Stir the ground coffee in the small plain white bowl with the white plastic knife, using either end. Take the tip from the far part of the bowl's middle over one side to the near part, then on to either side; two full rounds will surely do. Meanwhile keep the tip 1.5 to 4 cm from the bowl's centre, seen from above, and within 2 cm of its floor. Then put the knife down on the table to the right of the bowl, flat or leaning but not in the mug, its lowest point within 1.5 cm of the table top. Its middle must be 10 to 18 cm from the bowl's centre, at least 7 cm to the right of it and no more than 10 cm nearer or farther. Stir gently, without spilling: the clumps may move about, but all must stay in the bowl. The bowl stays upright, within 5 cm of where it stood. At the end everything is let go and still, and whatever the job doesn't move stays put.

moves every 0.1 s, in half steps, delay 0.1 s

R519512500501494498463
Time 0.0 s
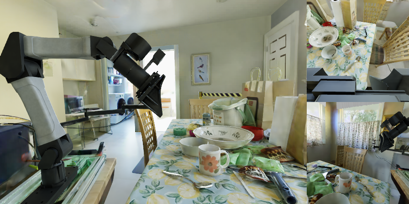C505 R504517372573569505506501400074

R537522497502490497463
R554544496501482498477
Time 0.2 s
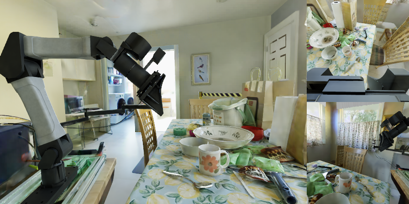C505 R506516372575566506507501400049

R561570496500478504500
R558584498499474509507
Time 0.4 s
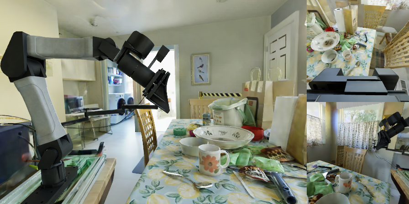C505 R512516371578562508510501400035

R554590500500472512500
R555592499500472512500
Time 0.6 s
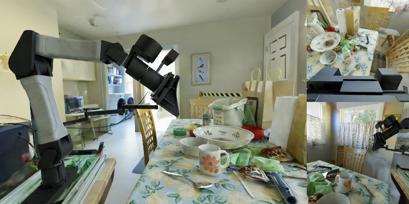C505 R519519370578561512515500401036

R557590500501472510500
R559584499501472506500
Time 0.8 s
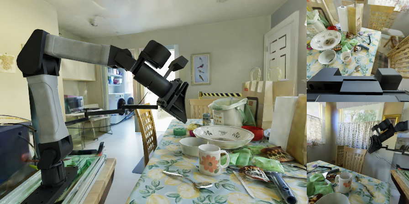C505 R524525370577562517521501402036

R563574497502470501500
R566566496503470499500
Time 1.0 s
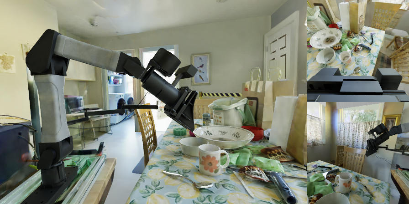C505 R529531369575562522527501404036

R568564497501470498500
R569564498501470498500
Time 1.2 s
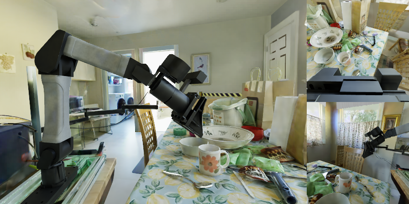C505 R535535368575561527533501405036

R567564499501470498500
R566566496504470498500
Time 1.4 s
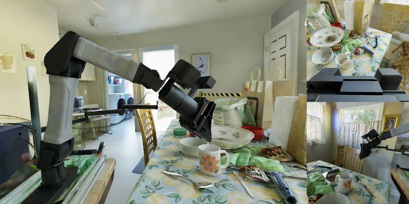C505 R541539368574560532539501408036

R567568494502468497500
R566570496502468497500
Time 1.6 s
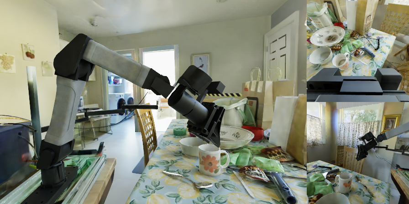C505 R547543367572558537545501411036

R565574498502468497500
R564574500503466495500
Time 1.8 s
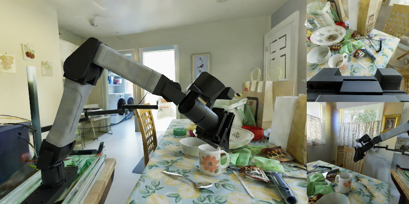C505 R553547367570557542551501414036

R562576499503466495500
R558580501503464495500
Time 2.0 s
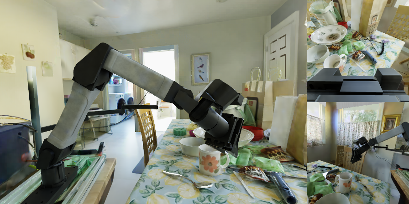C505 R559551367568555548558499418036

R553584502505462496500
R545582504504464498500
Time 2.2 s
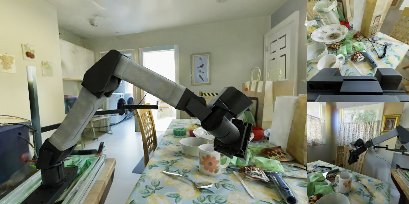C505 R565555366566553554564499423036

R535580508502468497500
R525572509503472495500
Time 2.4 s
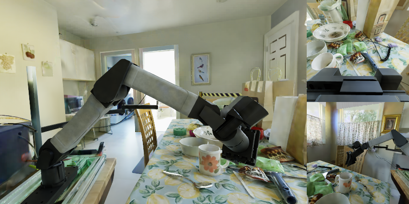C505 R569560366561552559570499429036

R520564510502476497500
R512560507503480499500
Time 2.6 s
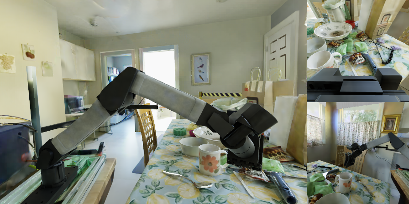C505 R572563367559551563575497433036

R507556504502484501500
R501556506503490502500
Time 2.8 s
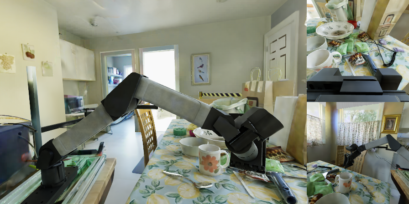C505 R574565368557550566577496437036

R499556506502494504500
R496558507503496507500
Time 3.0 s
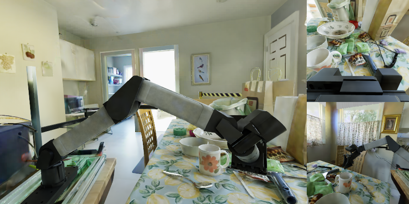C505 R575566368556549567579495439036

R496558507502498508500
R497560508503498507500
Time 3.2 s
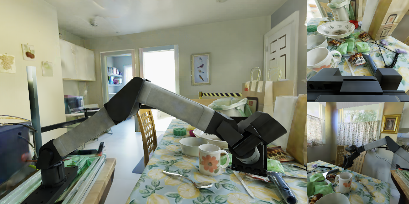C505 R575567368555549568579495439036

R497556508503498507500
R494550506502498508500
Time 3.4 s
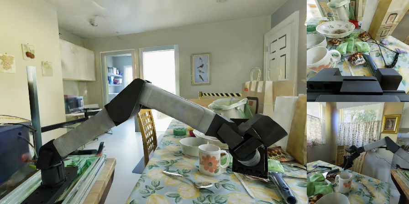C505 R576569368556548568579494439036

R494548506502498508500
R491544506502498508500
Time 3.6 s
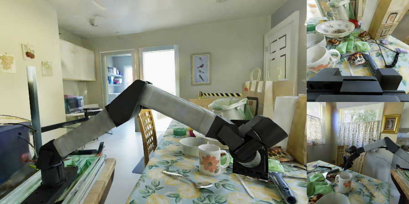C505 R576569368556548568579494439036

R491544506502498508500
R489546507502498508500
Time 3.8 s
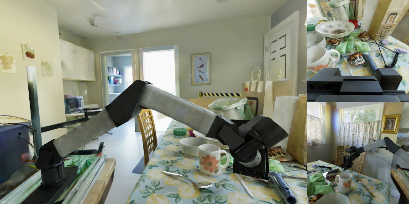C505 R576569368556548567579494439036

R489546507502498508500
R490540505502500508500
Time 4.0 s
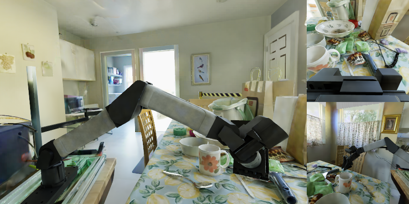C505 R576570368556548568579495439036

R491530506501500506500
R494516506
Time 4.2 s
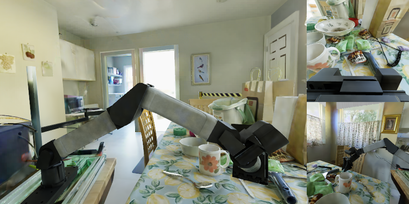C505 R575573368555549568579496439036

R495508504
R492510505
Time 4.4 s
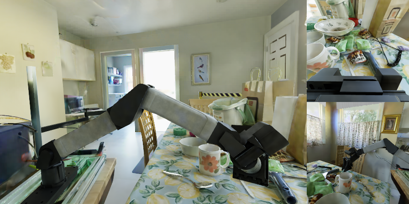C505 R576574368555549568579496439036

R492508505
R495504504
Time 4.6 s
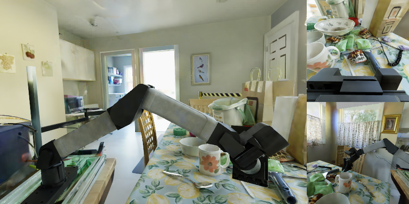C505 R575575368554549568579497439036

hold
R503492502
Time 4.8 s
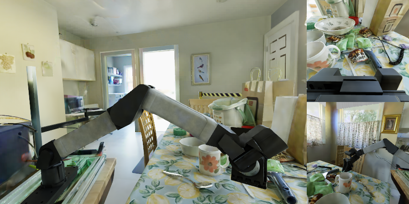C505 R574576368554550568579498439036

R503494502
R503494502
R503494502
R502494501
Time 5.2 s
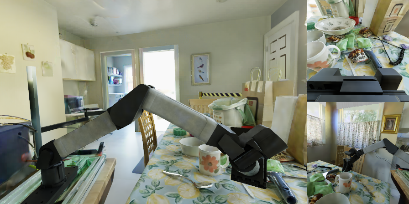C505 R574576369554550568579498439036

R503494499
R503494499
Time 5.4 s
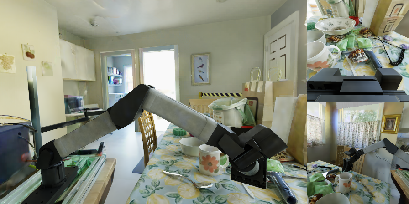C505 R574576369554550568579498439036

R503494499
R503494499
R503494499
R503494499
R503496499500498500473
R504498500500498500473
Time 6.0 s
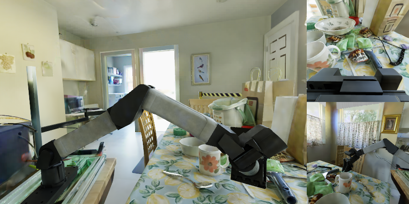C505 R574576369554550568579498439030

R507502504502496501485
R507514507501494503507
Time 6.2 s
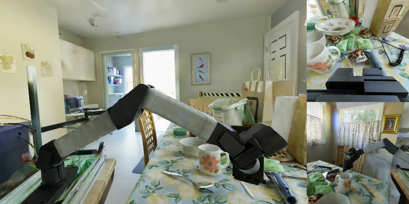C505 R575574369554550568579497439006

R501530510501494506500
R496538510501494506500
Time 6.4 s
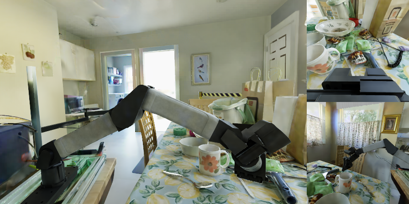C505 R576573369553549569580498439009

R493538507501496506500
R494534506500496504500
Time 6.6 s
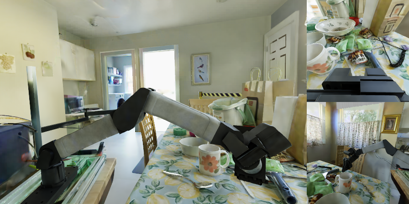C505 R576575370552550569580500440008

R493530503
R494530501500496504500
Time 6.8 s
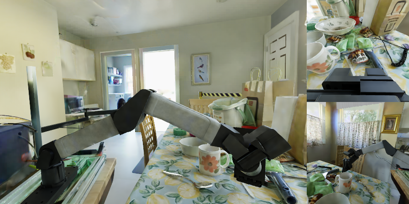C505 R576576370552550569580500440008

R493532503
R493536503
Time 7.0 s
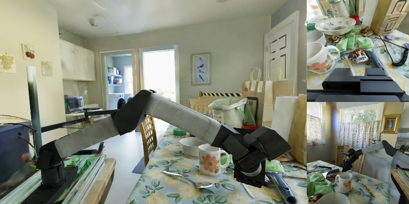C505 R575577370551551569580501440008

R492536502500496504500
R492536502
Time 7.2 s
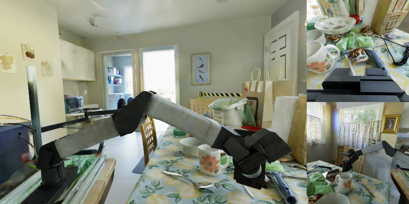C505 R575578370551551569580502440008

R492538502
R492536502500496504500
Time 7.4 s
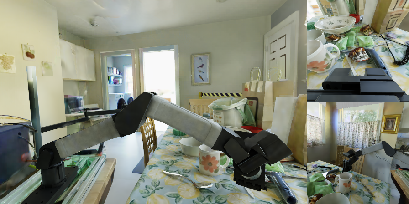C505 R575580370550551569580502440008

R491536504
R491536504500496504500
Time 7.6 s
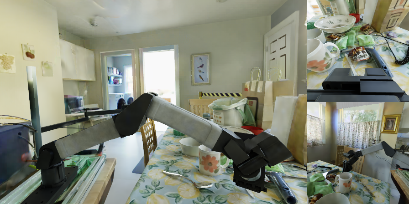C505 R575581370550552570580503440008

R491536504
R489540503501498506500
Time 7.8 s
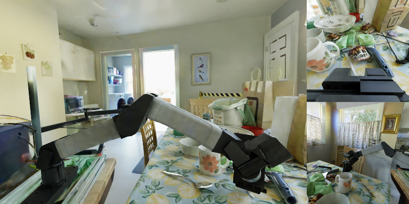C505 R575581370550552570580503440008

R488544504501498506500
R486550503500498507500
R482554503501498510500
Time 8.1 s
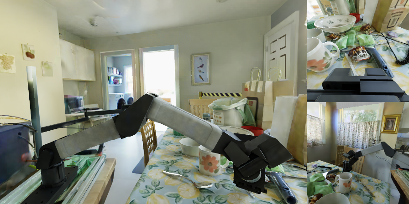C505 R575581370550551570580502441008

R481558505500498512500
R479562503502498513500
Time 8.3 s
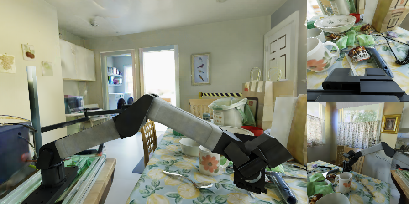C505 R575581370550551570580502441008

R500500500500500500500
hold
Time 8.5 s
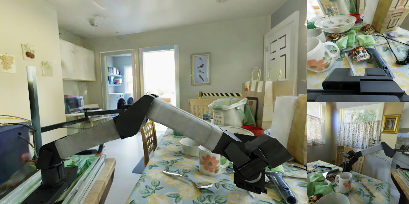C505 R575581370550551570581503441008

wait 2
R498508499
R498512499
R496512500499504502500
R492512502499506502500
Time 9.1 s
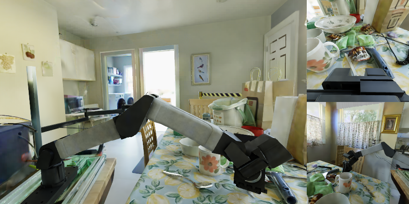C505 R575581370550550570581502441008

R480514502501512506500
R473512502500518507500
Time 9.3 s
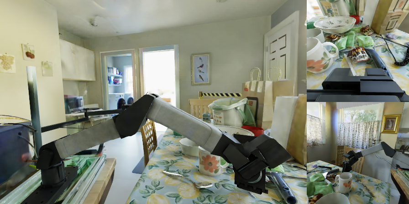C505 R576581370552548570580500440008

R465512504500526512500
R457514504500532514500
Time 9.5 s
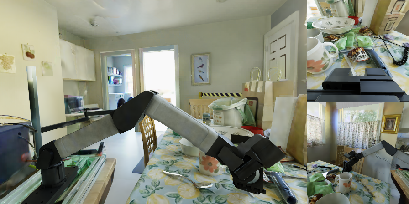C505 R575581371556547568578498437008

R453514504501538517500
R451512503501542517500
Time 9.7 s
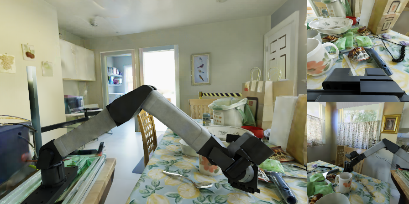C505 R573581371561547564574497432008

R452512501501544517500
R453512499502544515500
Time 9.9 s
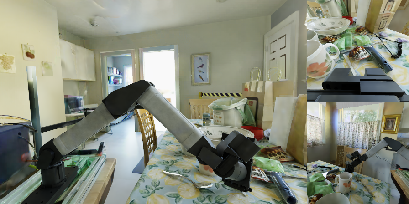C505 R570581372566547558567498426008

R457512497503540514500
R461512495502536513500
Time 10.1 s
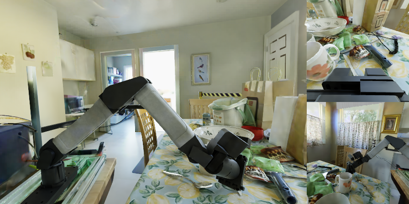C505 R568581373571548552560499420008

R466512493502530513500
R469510493500526512500
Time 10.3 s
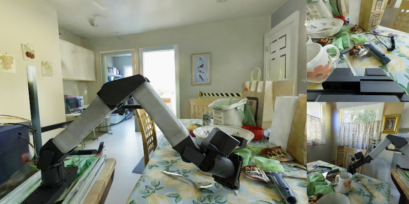C505 R566581373574548547554500416008

R482486491500518504500
R492462490499512497500
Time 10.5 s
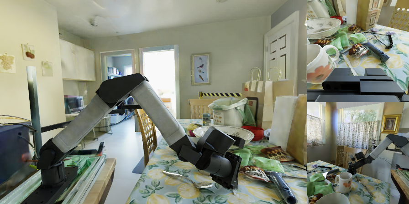C505 R565581373576549543549501413008

R501442491500508493500
R507422493498506487500
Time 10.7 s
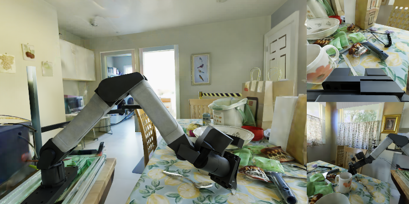C505 R564581373576550541547501412008

R509430494497498489500
R503450495496492495500
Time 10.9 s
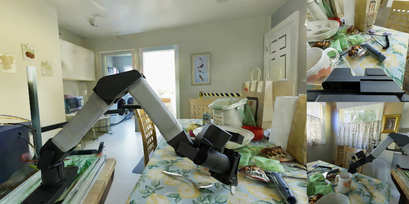C505 R565577373578548541546500411008

R500476496493480500500
R508480495491470499500
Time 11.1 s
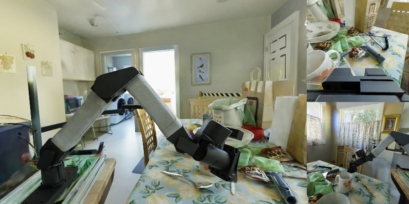C505 R564576373576550542548501412008

R516474493489460495500
R517488492489456495500
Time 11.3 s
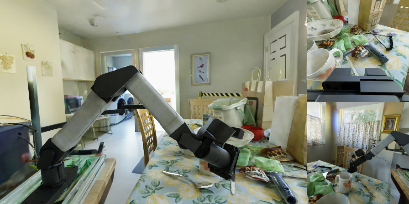C505 R564574374571552547554501416008

R509510485487454499500
R505524484487454502500
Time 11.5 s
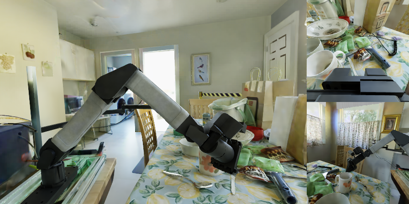C505 R565572375565554553563500422008

R505524484488452500500
R511514486489450495500
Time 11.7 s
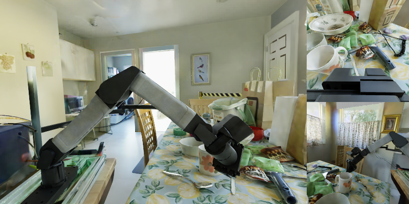C505 R563575375556559558571503429008

R514508485489454491500
R518506483491460488500
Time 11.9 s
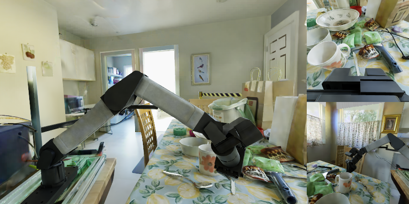C505 R563576375546562563579505438008

R516506482494472487500
R513508482497484486500
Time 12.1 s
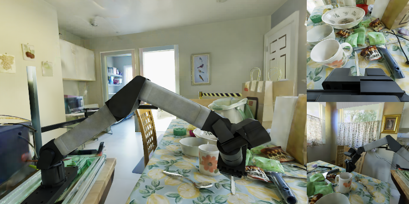C505 R564576375540563566584503446008

R509508482499492490500
R504510482500496496500
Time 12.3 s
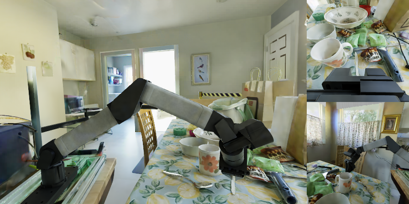C505 R565575375539563567586500449008

R503510480
R503510480
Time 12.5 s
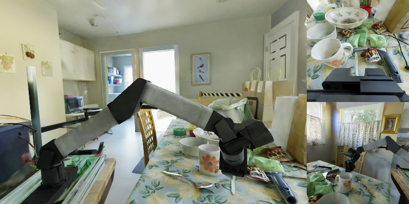C505 R565575375539562568587499450008

R501510484
R499508490
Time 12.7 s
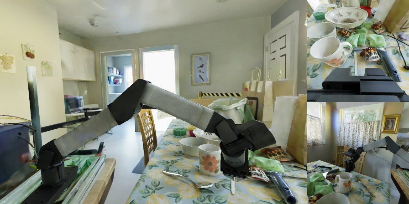C505 R565576374540562568587498451008

hold
hold
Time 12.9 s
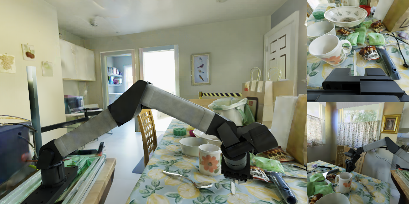C505 R565577373540562568587499450008

R501498503
hold
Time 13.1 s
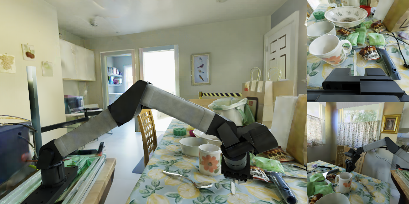C505 R565577373540562568587498451008

hold
hold
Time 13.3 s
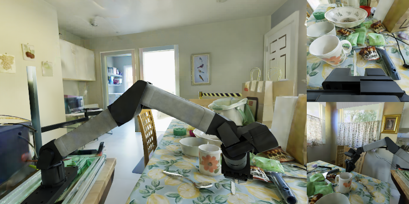C505 R565577373540562568587498451008

hold
R499504502499500502529
R497506501499498502529
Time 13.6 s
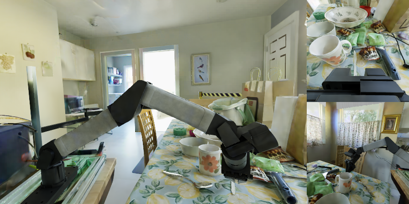C505 R565577373540562568587498451015

R496510500499496502516
R496512500499494502500
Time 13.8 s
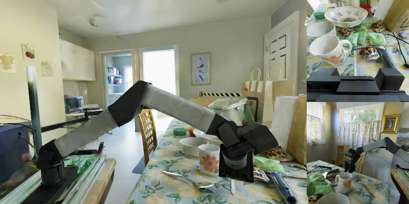C505 R565577373539562568587499451039

R497512501500492500500
R497512501500492500500
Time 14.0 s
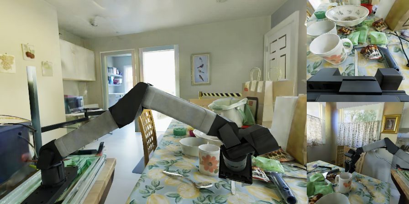C505 R564578373537563569588501452037

R499510502501494498500
R499510502
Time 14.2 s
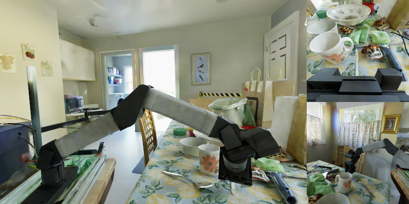C505 R563580373535563570589502454037

R500510500500498500500
R497512501
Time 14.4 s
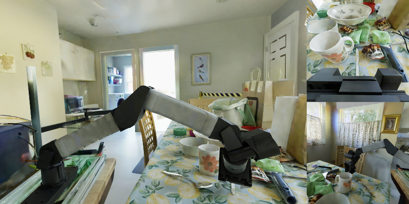C505 R563580373535563570589501455037

R496516500
R494518501501500503500
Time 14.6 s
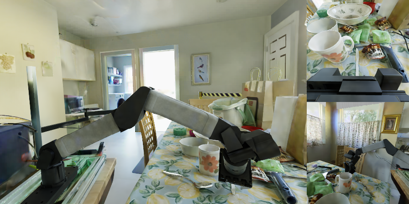C505 R563581373534563570589502455037

R493520500
R493524500500500504500
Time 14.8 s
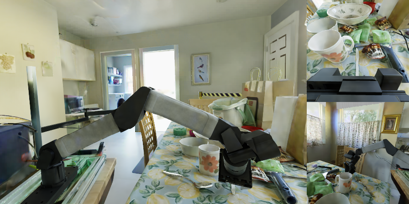C505 R563581373534563570589502455037

R490528501
R490528501501500506500
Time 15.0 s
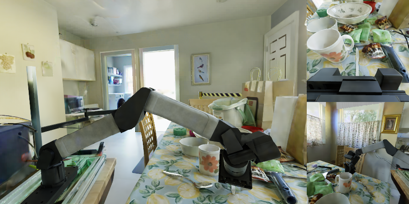C505 R563582373534563570589502455037

R488532500500500507500
R487536502500500507500
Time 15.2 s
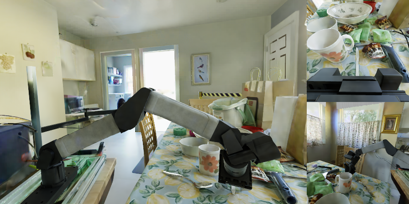C505 R563582373534562570589502455037

R500500500500500500500
R500500500
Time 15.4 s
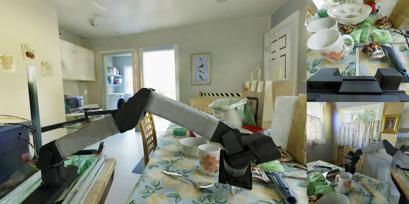C505 R563582373534562571589502455037

hold
hold
R501504498500500500463
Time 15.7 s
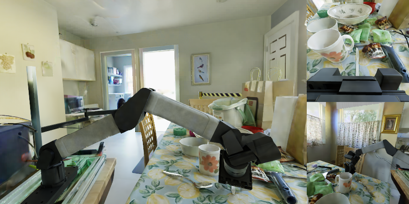C505 R563582373534562571589502455037

R501508498500500500463
R500508500500500500479
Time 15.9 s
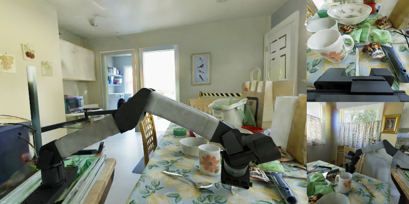C505 R564582373534562571589502455015

R498508499500500500492
R498508499500500500492
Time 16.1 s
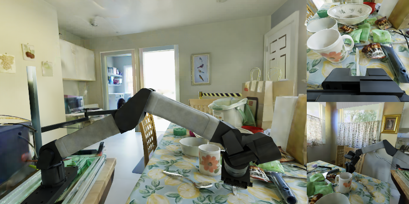C505 R564582373534562571589502455009

R497508501499500502492
R500488500499500497492
R504466498499500494492
R506426483498504487492
R512386470497506482492
R507344481501510479492
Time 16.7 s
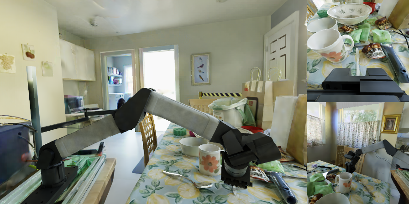C505 R564581373535562571589502455009

R508354484500508481492
R503340499503510483492
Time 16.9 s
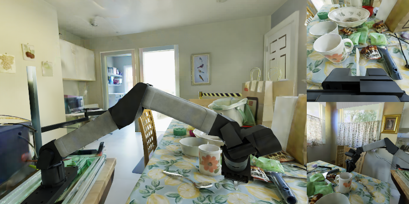C505 R564574371538561570589498454009

R488354523514516500492
R472362541524522515492
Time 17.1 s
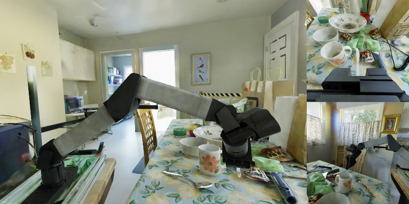C505 R566564371542559569587494452009

R461374551531526526492
R454388566534526533492
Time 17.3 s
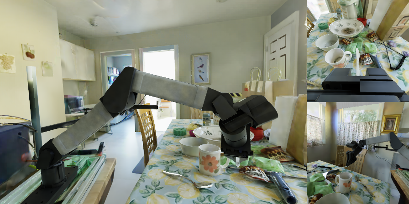C505 R565556372545557569584499446009

R453406576536524537492
R450420580536522541492
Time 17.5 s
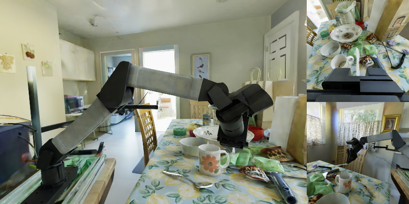C505 R563550375545555570580509441009

R451428575535522543492
R451428571535522543492
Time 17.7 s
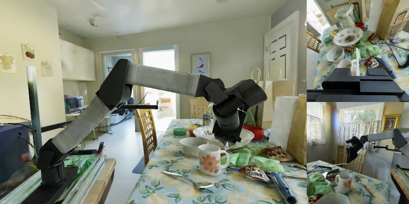C505 R561547380544554572575522438009

R452430567532522543492
R453430565532520543492
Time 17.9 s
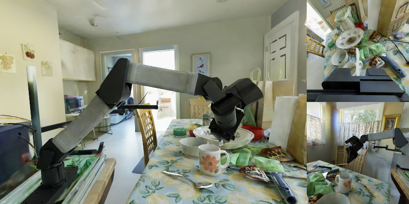C505 R558545385542553574568535436009

R453434565532520543492
R455436564530518542492
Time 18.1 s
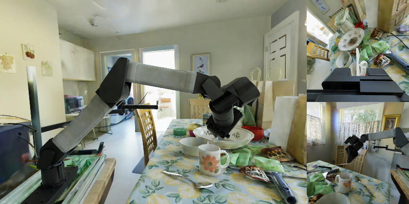C505 R556544388540553575560547435009

R457438562529518544492
R458440561526518545492
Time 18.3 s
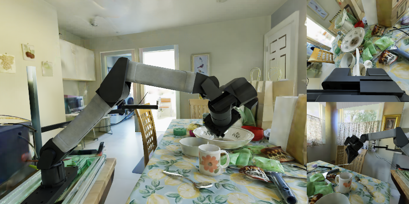C505 R554543392538552577551557436009

R459442559526518545492
R461444558526518545492
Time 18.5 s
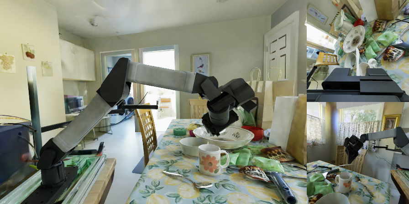C505 R552542396535552578541567437009

R462446557525518546492
R462450557524518548492
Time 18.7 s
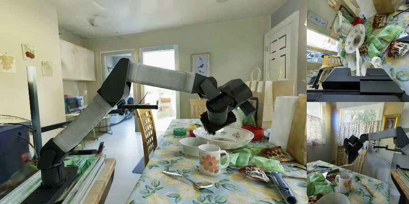C505 R550540399533551579530574440009

R464454555523516550492
R465458553523516550492
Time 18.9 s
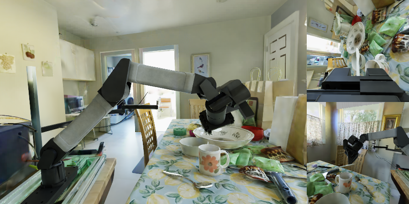C505 R549539402531551580518580442009

R469462549521516550492
R473468547521518550492
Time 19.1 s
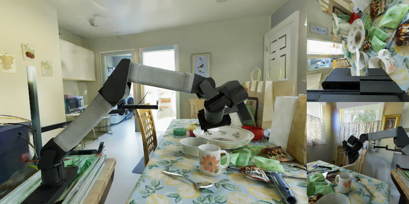C505 R547538405528551582506584446009

R478472547518518551492
R480478547519518552492
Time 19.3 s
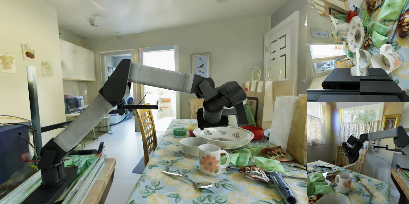C505 R546537408526551582493586449009

R480484547518518554492
R481490545517518555492
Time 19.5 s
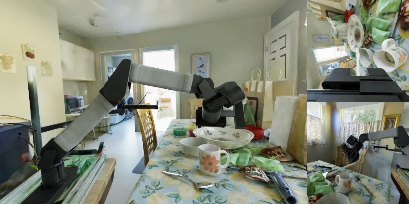C505 R545535411524550583481586453009

R483496543516516557492
R484502542517516560492
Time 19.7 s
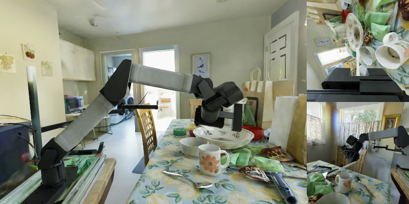C505 R544534413522549584470585458009

R485504543514516561492
R489498540515518559492
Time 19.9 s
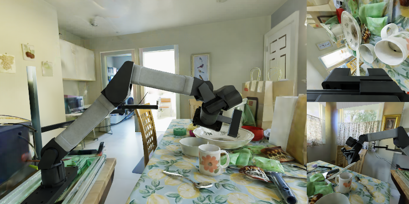C505 R543535415519550585456581462009

R493490542515518556492
R493488542513518555492
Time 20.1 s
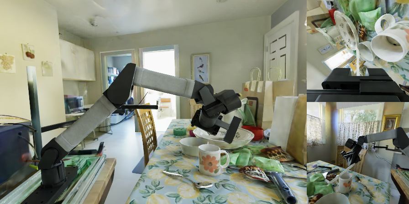C505 R543536418516550585444575467009

R495492542512518557492
R495496542511518558492
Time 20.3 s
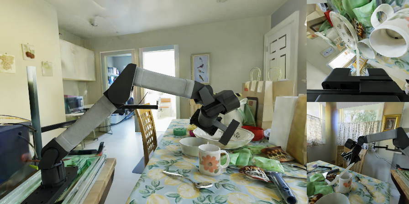C505 R543535420514549586433569472009

R496494540511518558492
R497490538511516554492
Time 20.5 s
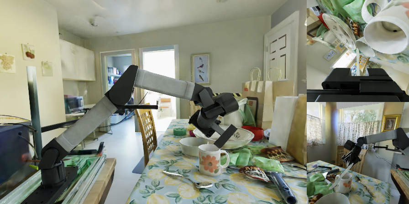C505 R543536422511549587423560476009

R497486531510512541492
R499484528507512538492
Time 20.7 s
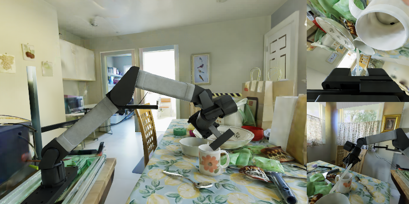C505 R543536424509548587416550481009

R499484528508512536492
R499484528508510536492
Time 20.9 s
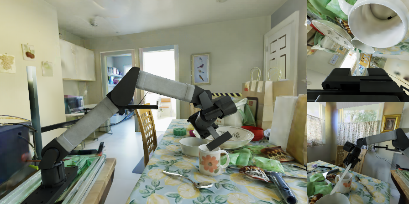C505 R543536425508548588411543484009

R496484528508510533492
R496486528506508532492
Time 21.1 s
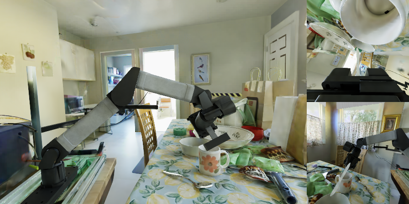C505 R544535427507547588408537487009

R495488523504506524492
R496490518504504517492
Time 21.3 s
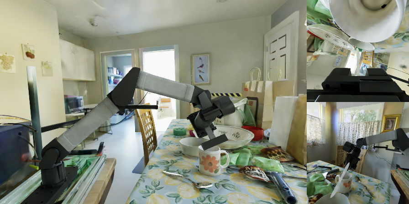C505 R544535428506547588405531490009

R496492514504502509492
R494492513503500507492
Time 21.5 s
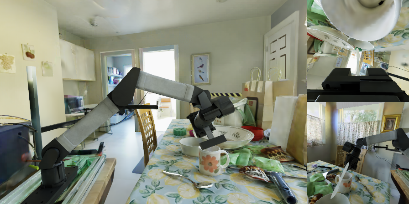C505 R544534428505546588404528491009

R493494512
R493494512
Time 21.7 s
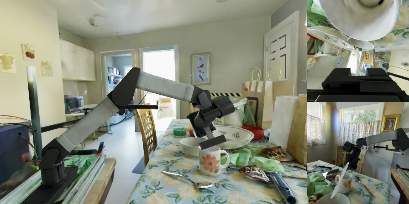C505 R544534428505546589404527492009

R494494510
R495496508
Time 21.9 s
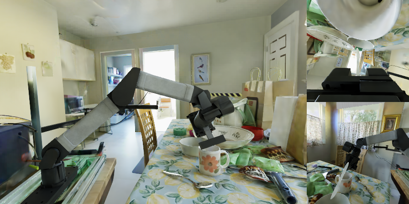C505 R544534429505546589404526492009

R498496503
hold
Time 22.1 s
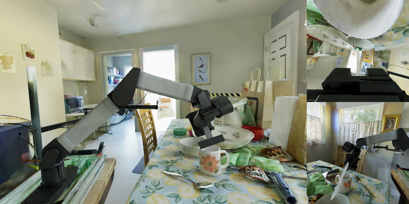C505 R543534430504545589404525491009

hold
hold
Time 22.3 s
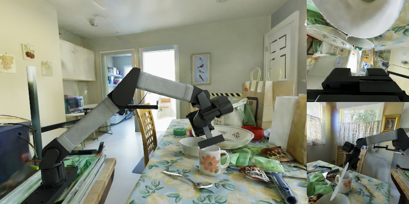C505 R543534430504545589404525491009

R499518509488502497492
R498536518476502497492
R500556531462504493492
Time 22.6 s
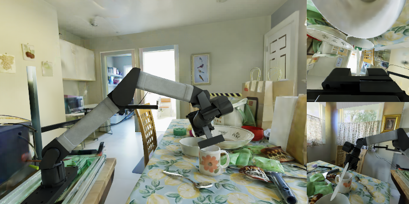C505 R543534430504547588404525491009

R503568537454504488492
R508572540449506480492
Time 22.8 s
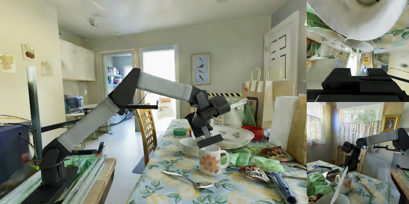C505 R542538434504554584404526489009

R513570539448506475492
R514564542449506473492
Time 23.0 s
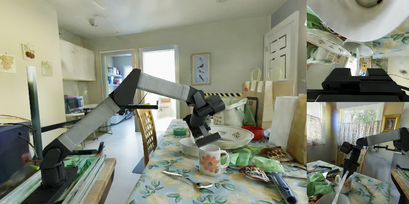C505 R542543438507562578405529485009

R510560544451506472492
R505542541464502475492
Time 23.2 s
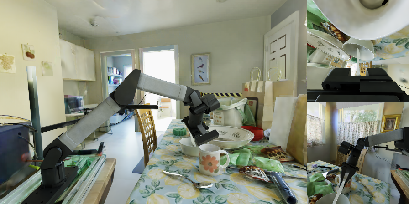C505 R542547443510570570407533481009

R497528536476500482492
R490516520485498493492
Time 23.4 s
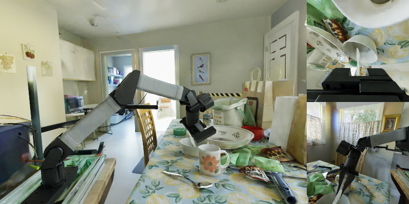C505 R541550448514575565410537477009

R485508509493498500492
R483502494499498509492
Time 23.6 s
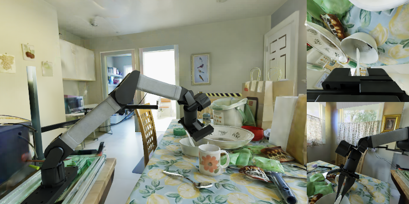C505 R540551451514576563411537475009

R478498486504498517492
R478494475508500521492
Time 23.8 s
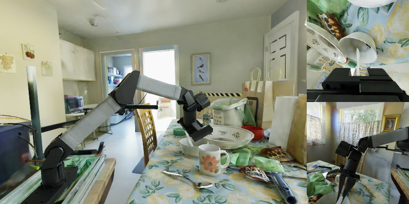C505 R538551450511577563410534474009

R484490464510502522492
R495490452510506522492
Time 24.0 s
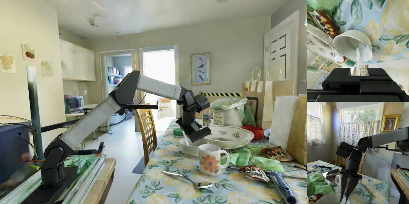C505 R535551450506576564408529474009

R506490438508510521492
R520492434506512513492
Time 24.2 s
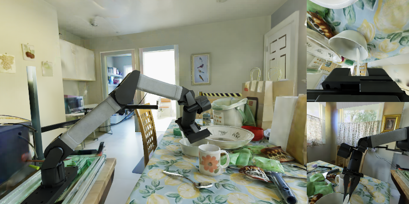C505 R534551447501575566406523475009

R526492439505512508492
R531494451503510499492
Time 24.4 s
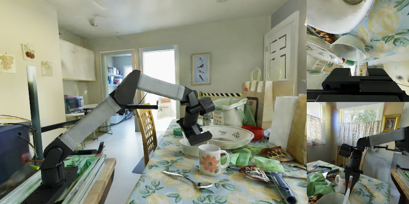C505 R535550443501575567404520479009

R531498461499510494492
R534500476497506486492
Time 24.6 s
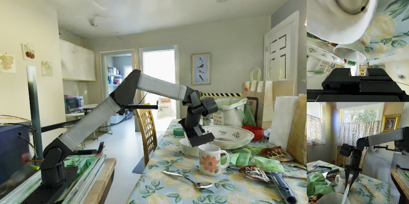C505 R537550439502574567404519481009

R535502489494504480492
R533508504489504477492
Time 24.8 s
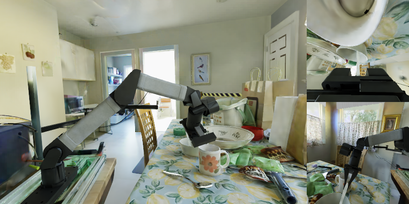C505 R539549439505574567404523482009

R528512515485502474492
R515514528483500478492
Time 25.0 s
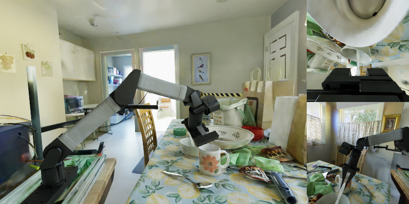C505 R542549439511574567406529483009

R500516545482496479492
R489514548483494485492
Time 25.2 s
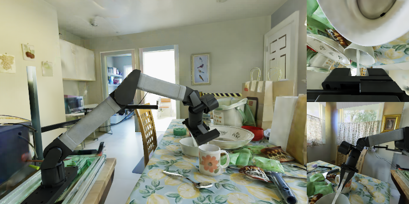C505 R543550442515575564408534481009

R485512543486494489492
R484508525493496496492
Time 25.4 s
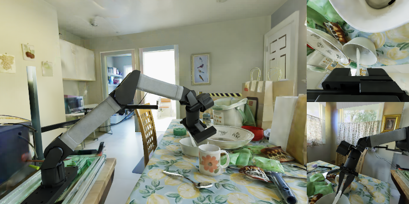C505 R541551447515576563410536477009

R484502514497496501492
R482498498502498508492
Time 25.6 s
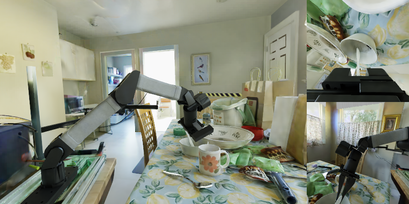C505 R540551450514577562410537475009

R477496488505498515492
R477492476508498521492
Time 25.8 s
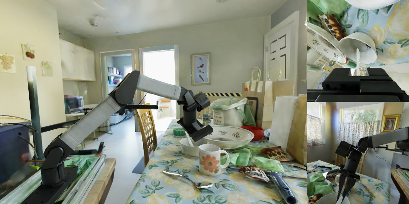C505 R538551450512577563410535474009

R480490464510502525492
R495486452510506522492
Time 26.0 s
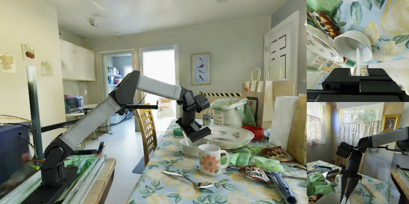C505 R535551450506577564408529474009

R509488440509510520492
R521490435506512513492
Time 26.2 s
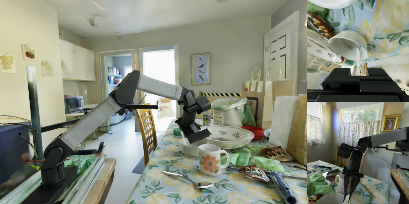C505 R534551447501576565406523475009

R528490440506512506492
R532492452504510498492
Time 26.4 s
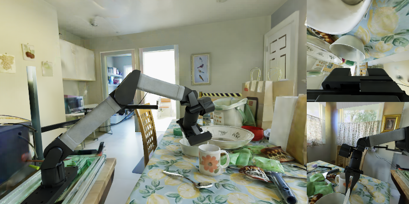C505 R535550442500575566404519479009

R531496461501510494492
R534500476497506486492
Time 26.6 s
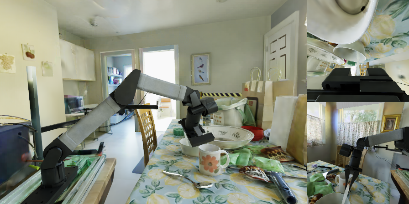C505 R537550439502574567404520481009

R533502488493504481492
R530506505489502479492
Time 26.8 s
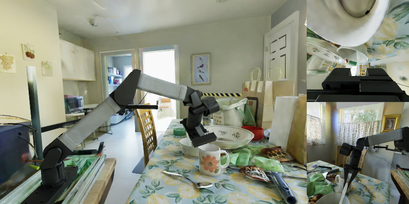C505 R539550439505574567404523482009

R530510516485502474492
R520512532484498473492
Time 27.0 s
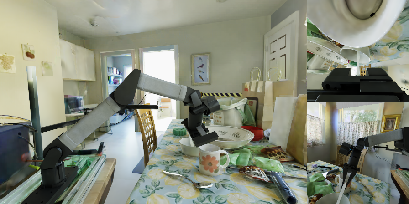C505 R542550439510574566405527483009

R507512546483496475492
R497490536492496483492
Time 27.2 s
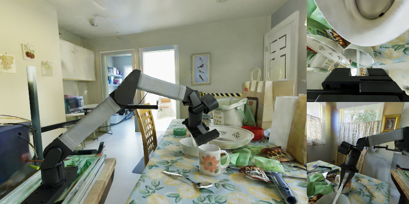C505 R543550442514575564408533481009

R494464517502496489492
R496442488511498497492
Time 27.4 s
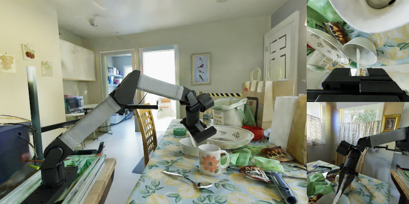C505 R542551447515576564409536478009

R496420472519498500492
R494402461524500503492
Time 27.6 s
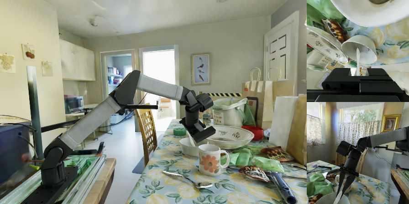C505 R540550447512575565409535477009

R497386448527502502492
R498386447525504501492
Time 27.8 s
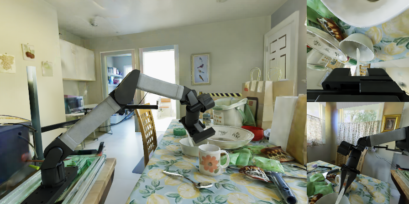C505 R539547445509572569407532479009

R495398452522502502492
R494424468515502498492
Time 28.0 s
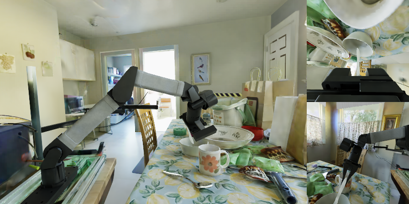C505 R539541441508568572406530482009

R497442482510500495492
R500452488505500492492
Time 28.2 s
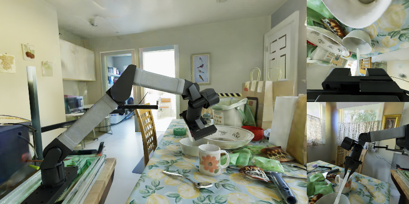C505 R539538439507566575406528483009

R500454488504502490492
R503456488504502490492
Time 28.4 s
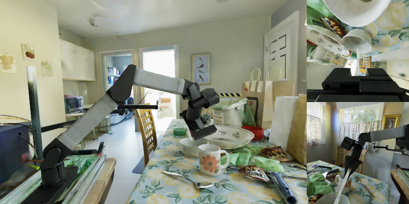C505 R539538440506566575406528483009

R501456487504502490492
R503464488503502492492
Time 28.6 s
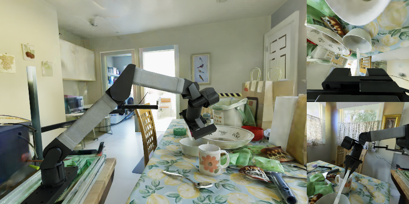C505 R539536440507565576406529483009

R502478489
R501498494
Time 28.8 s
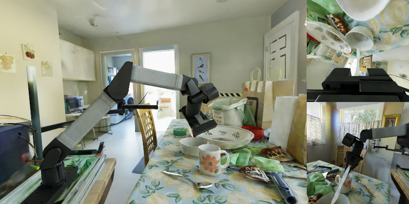C505 R539532439509564576407532484009

R501508498
R500512500
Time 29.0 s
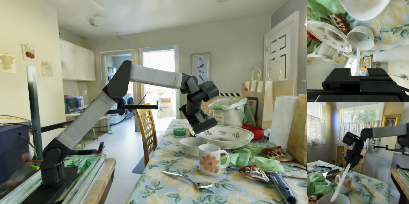C505 R539531438510564576407533485009

R500510500
R500510500
R500508500
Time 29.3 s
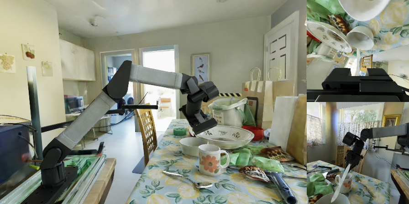C505 R539532438510564576407532485009

R502506501
R502506501
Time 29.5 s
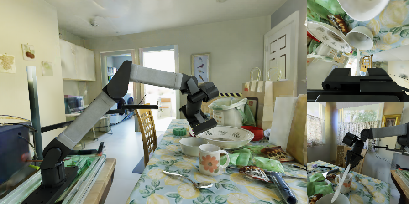C505 R539532438510564576407533485009

R500506500
R500506500
R500506500
R500504500
R500504500
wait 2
R500504500
hold
R496498500496498495492
R490492501491494488492
R479484499486490477492
R472472496481488467492
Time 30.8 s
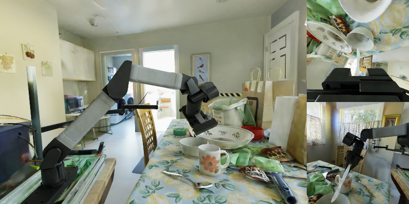C505 R539533438510565575408534483009

R464460497479484459492
R464448501477480450492
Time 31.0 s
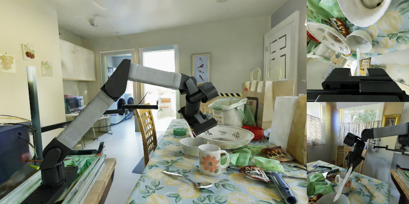C505 R537534436512568572410537479009

R465450504476478448492
R465462504473478448492
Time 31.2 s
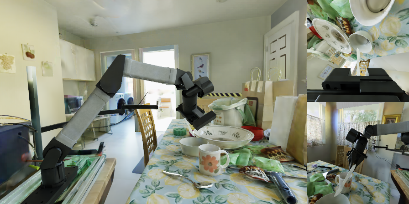C505 R535530436517570569415546473009

R468478499471478452492
R470486495470480453492
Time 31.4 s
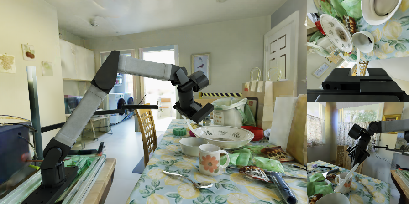C505 R532528436521572566423554466009

R474490493468480452492
R475492491468480452492
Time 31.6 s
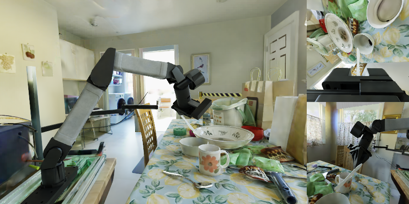C505 R531529435526574562431559458009

R479492489468478452492
R481496488467478454492
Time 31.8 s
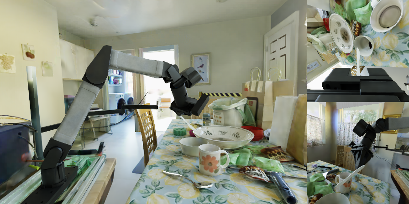C505 R529529434531575558440563451009

R485502486465480455492
R485508486464480456492
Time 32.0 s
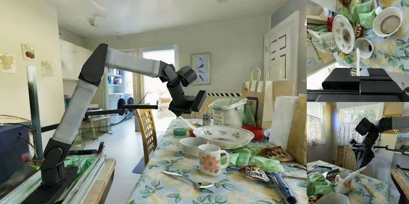C505 R528530433536576554449565443009

R486510484463480458492
R490512482463480458492
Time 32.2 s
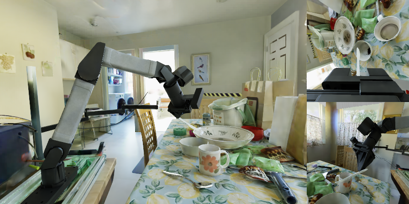C505 R527532431542576549459564435009

R494514480461480460492
R495518478460480461492
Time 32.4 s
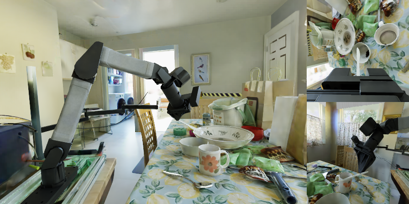C505 R527535430547576545468562428009

R495520478459480460492
R496522476458482462492
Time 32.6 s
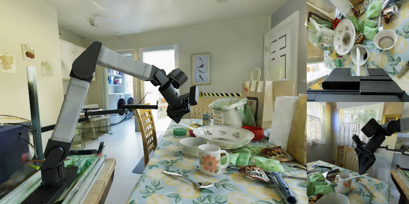C505 R527537428551576541477558421009

R495522474457482464492
R498522473456482465492
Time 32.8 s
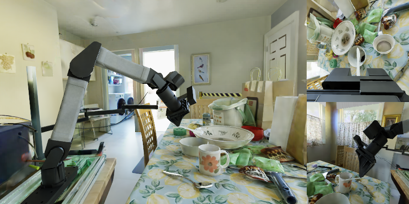C505 R527541427556575536486551415009

R499522471455482467492
R499522471452484468492
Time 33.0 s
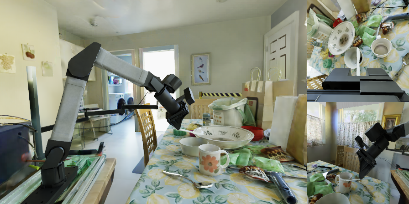C505 R527544425560574531494543410009

R498524468451484469492
R498524468450484471492
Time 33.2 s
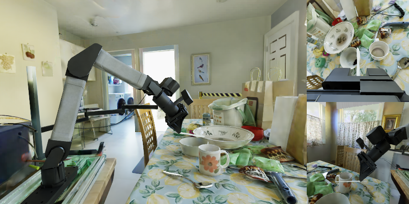C505 R527548422564572525500533405009

R496536465449484473492
R495546462450486474492
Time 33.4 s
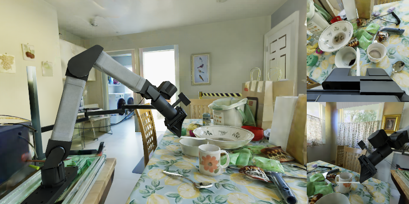C505 R527552420568570519506521402009

R488560469461490480492
R484570476472494488492
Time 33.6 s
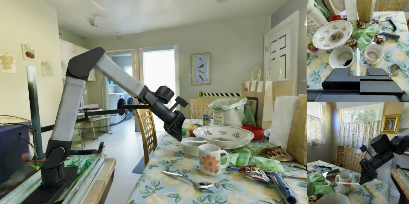C505 R528556417573567515510510401009

R483578485483496494492
R484568492486496500492
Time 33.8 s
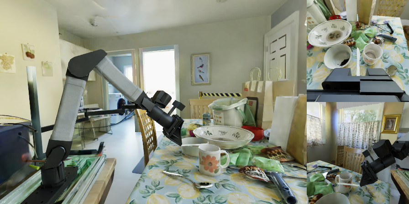C505 R527560415576563512512505401009

R482572496488496504492
R486562500492496505492
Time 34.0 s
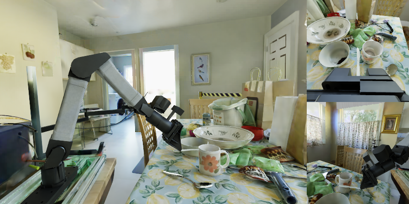C505 R526565414576564511512502401009

R486558503495496504492
R483556504495498504492
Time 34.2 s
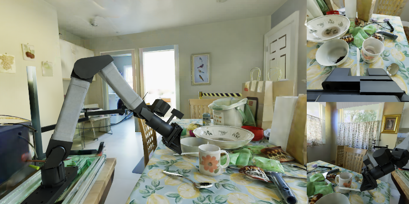C505 R526569414577563510512501401009

R483550504495498504492
R485542505495498504492
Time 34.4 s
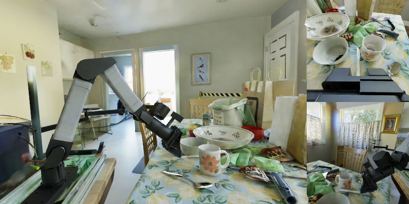C505 R526572413577564510512501401009

R487536506495498504492
R489532507
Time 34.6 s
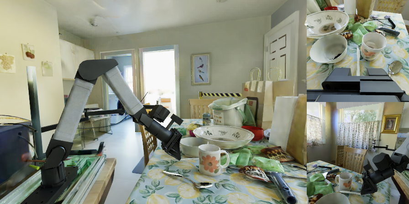C505 R525574413576564510512501401009

R489532507
R489534507
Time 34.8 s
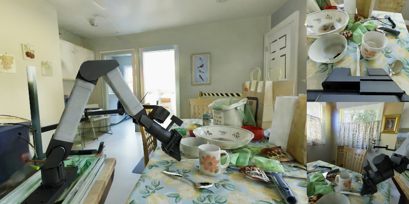C505 R525575413576564510512501401009

R487534506
R489530507
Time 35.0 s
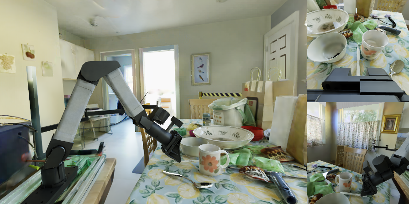C505 R525577413576564510512501401009

R489524507
R490518508
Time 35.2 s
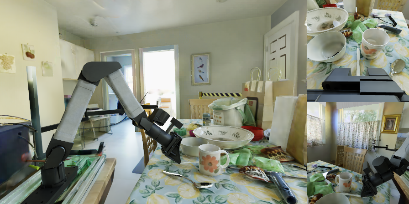C505 R525578413576564510512500401009

R490516508
R490516508
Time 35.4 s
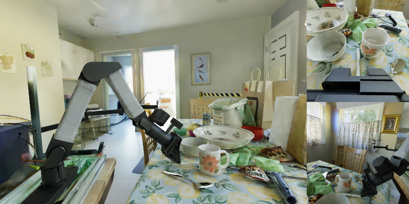C505 R525578413576564510512500401009

R490516508
R491514506
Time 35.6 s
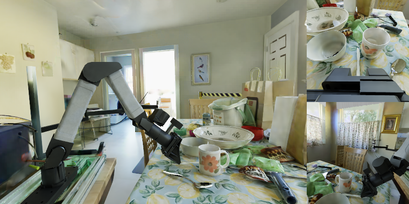C505 R525579413576564510512500401009

R495508504
hold
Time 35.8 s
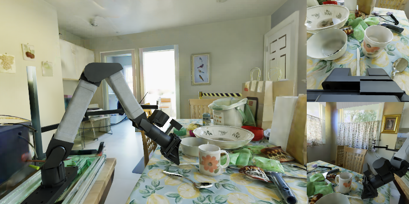C505 R524580414575565510513500401009

hold
R500500500500500500529
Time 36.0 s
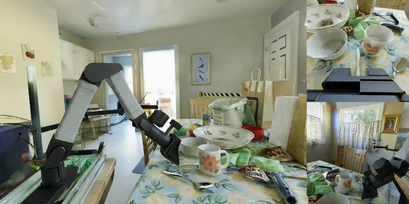C505 R524580414575565510513499401009

R500498500500500500529
R500498500500498500525
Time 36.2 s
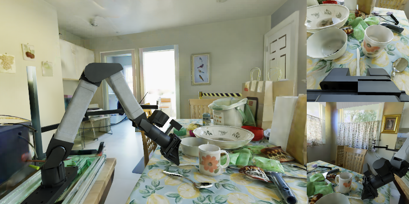C505 R524580414575565509513499401023

R500496500
R500480500
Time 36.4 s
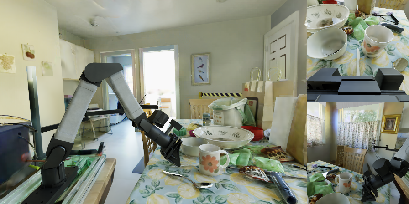C505 R524580414575565509513499401039

R497466501
R490434501
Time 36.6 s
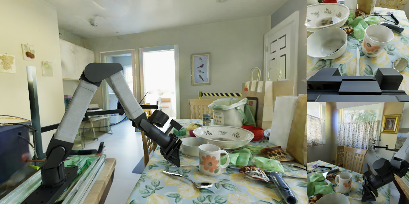C505 R523581413574566509514498401038

R491396504506500494500
R485368509510500487500
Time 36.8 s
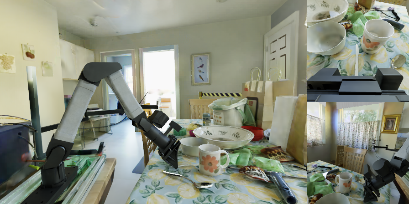C505 R520580412571570507514496401038

R476364509511500486500
R471394505509502489500
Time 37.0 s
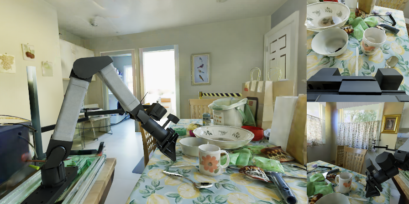C505 R518571412572568509515497401038

R469426500507504493500
R480458497506504494500
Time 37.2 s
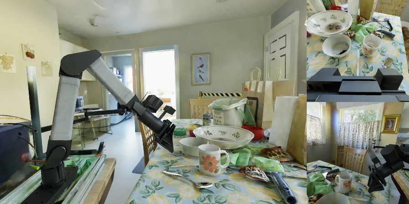C505 R516563413574566510516497401038

R489474495505504496500
R495476497507504497500
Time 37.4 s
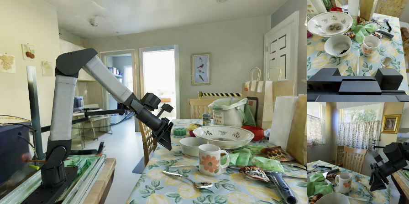C505 R514562413574566510516497401038

R498474499507504497500
R500474500508504495500
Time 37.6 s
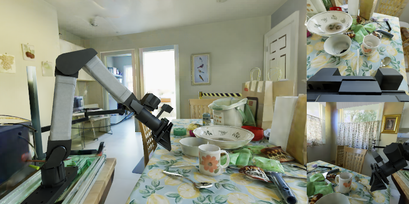C505 R514562412574567509516496401038

R502472501508504495500
R502476501508504495500
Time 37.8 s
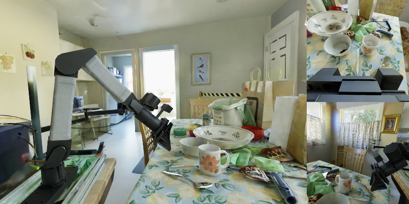C505 R514561412574566509515497401038

R500486500
R500496500
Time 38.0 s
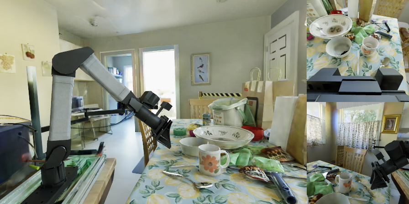C505 R514559413575565510514499401038

hold
hold
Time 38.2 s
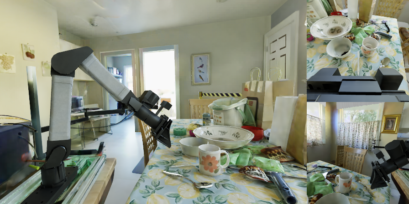C505 R514559413576565510514500401038

hold
hold
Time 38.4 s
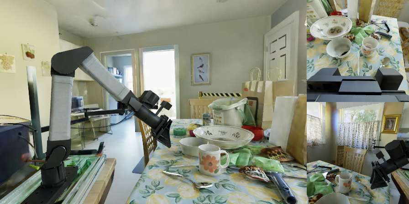C505 R514559413576565510514500401038

hold
hold
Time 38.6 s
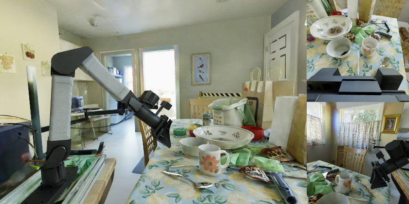C505 R514559413576565510514500401038

hold
hold
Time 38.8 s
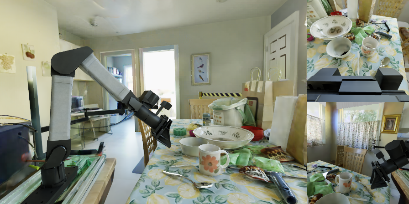C505 R514559413576565510514500401038

hold
hold
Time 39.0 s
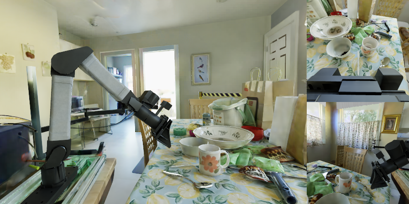C505 R514559413576565510514500401038

hold
hold
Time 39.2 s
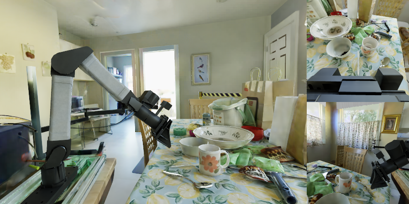C505 R514559413576565510514500401038

hold
hold
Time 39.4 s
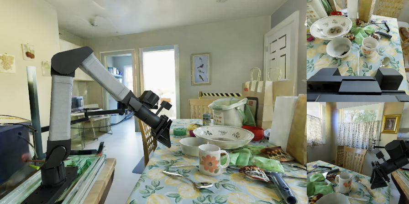C505 R514559413576565510514500401038

done
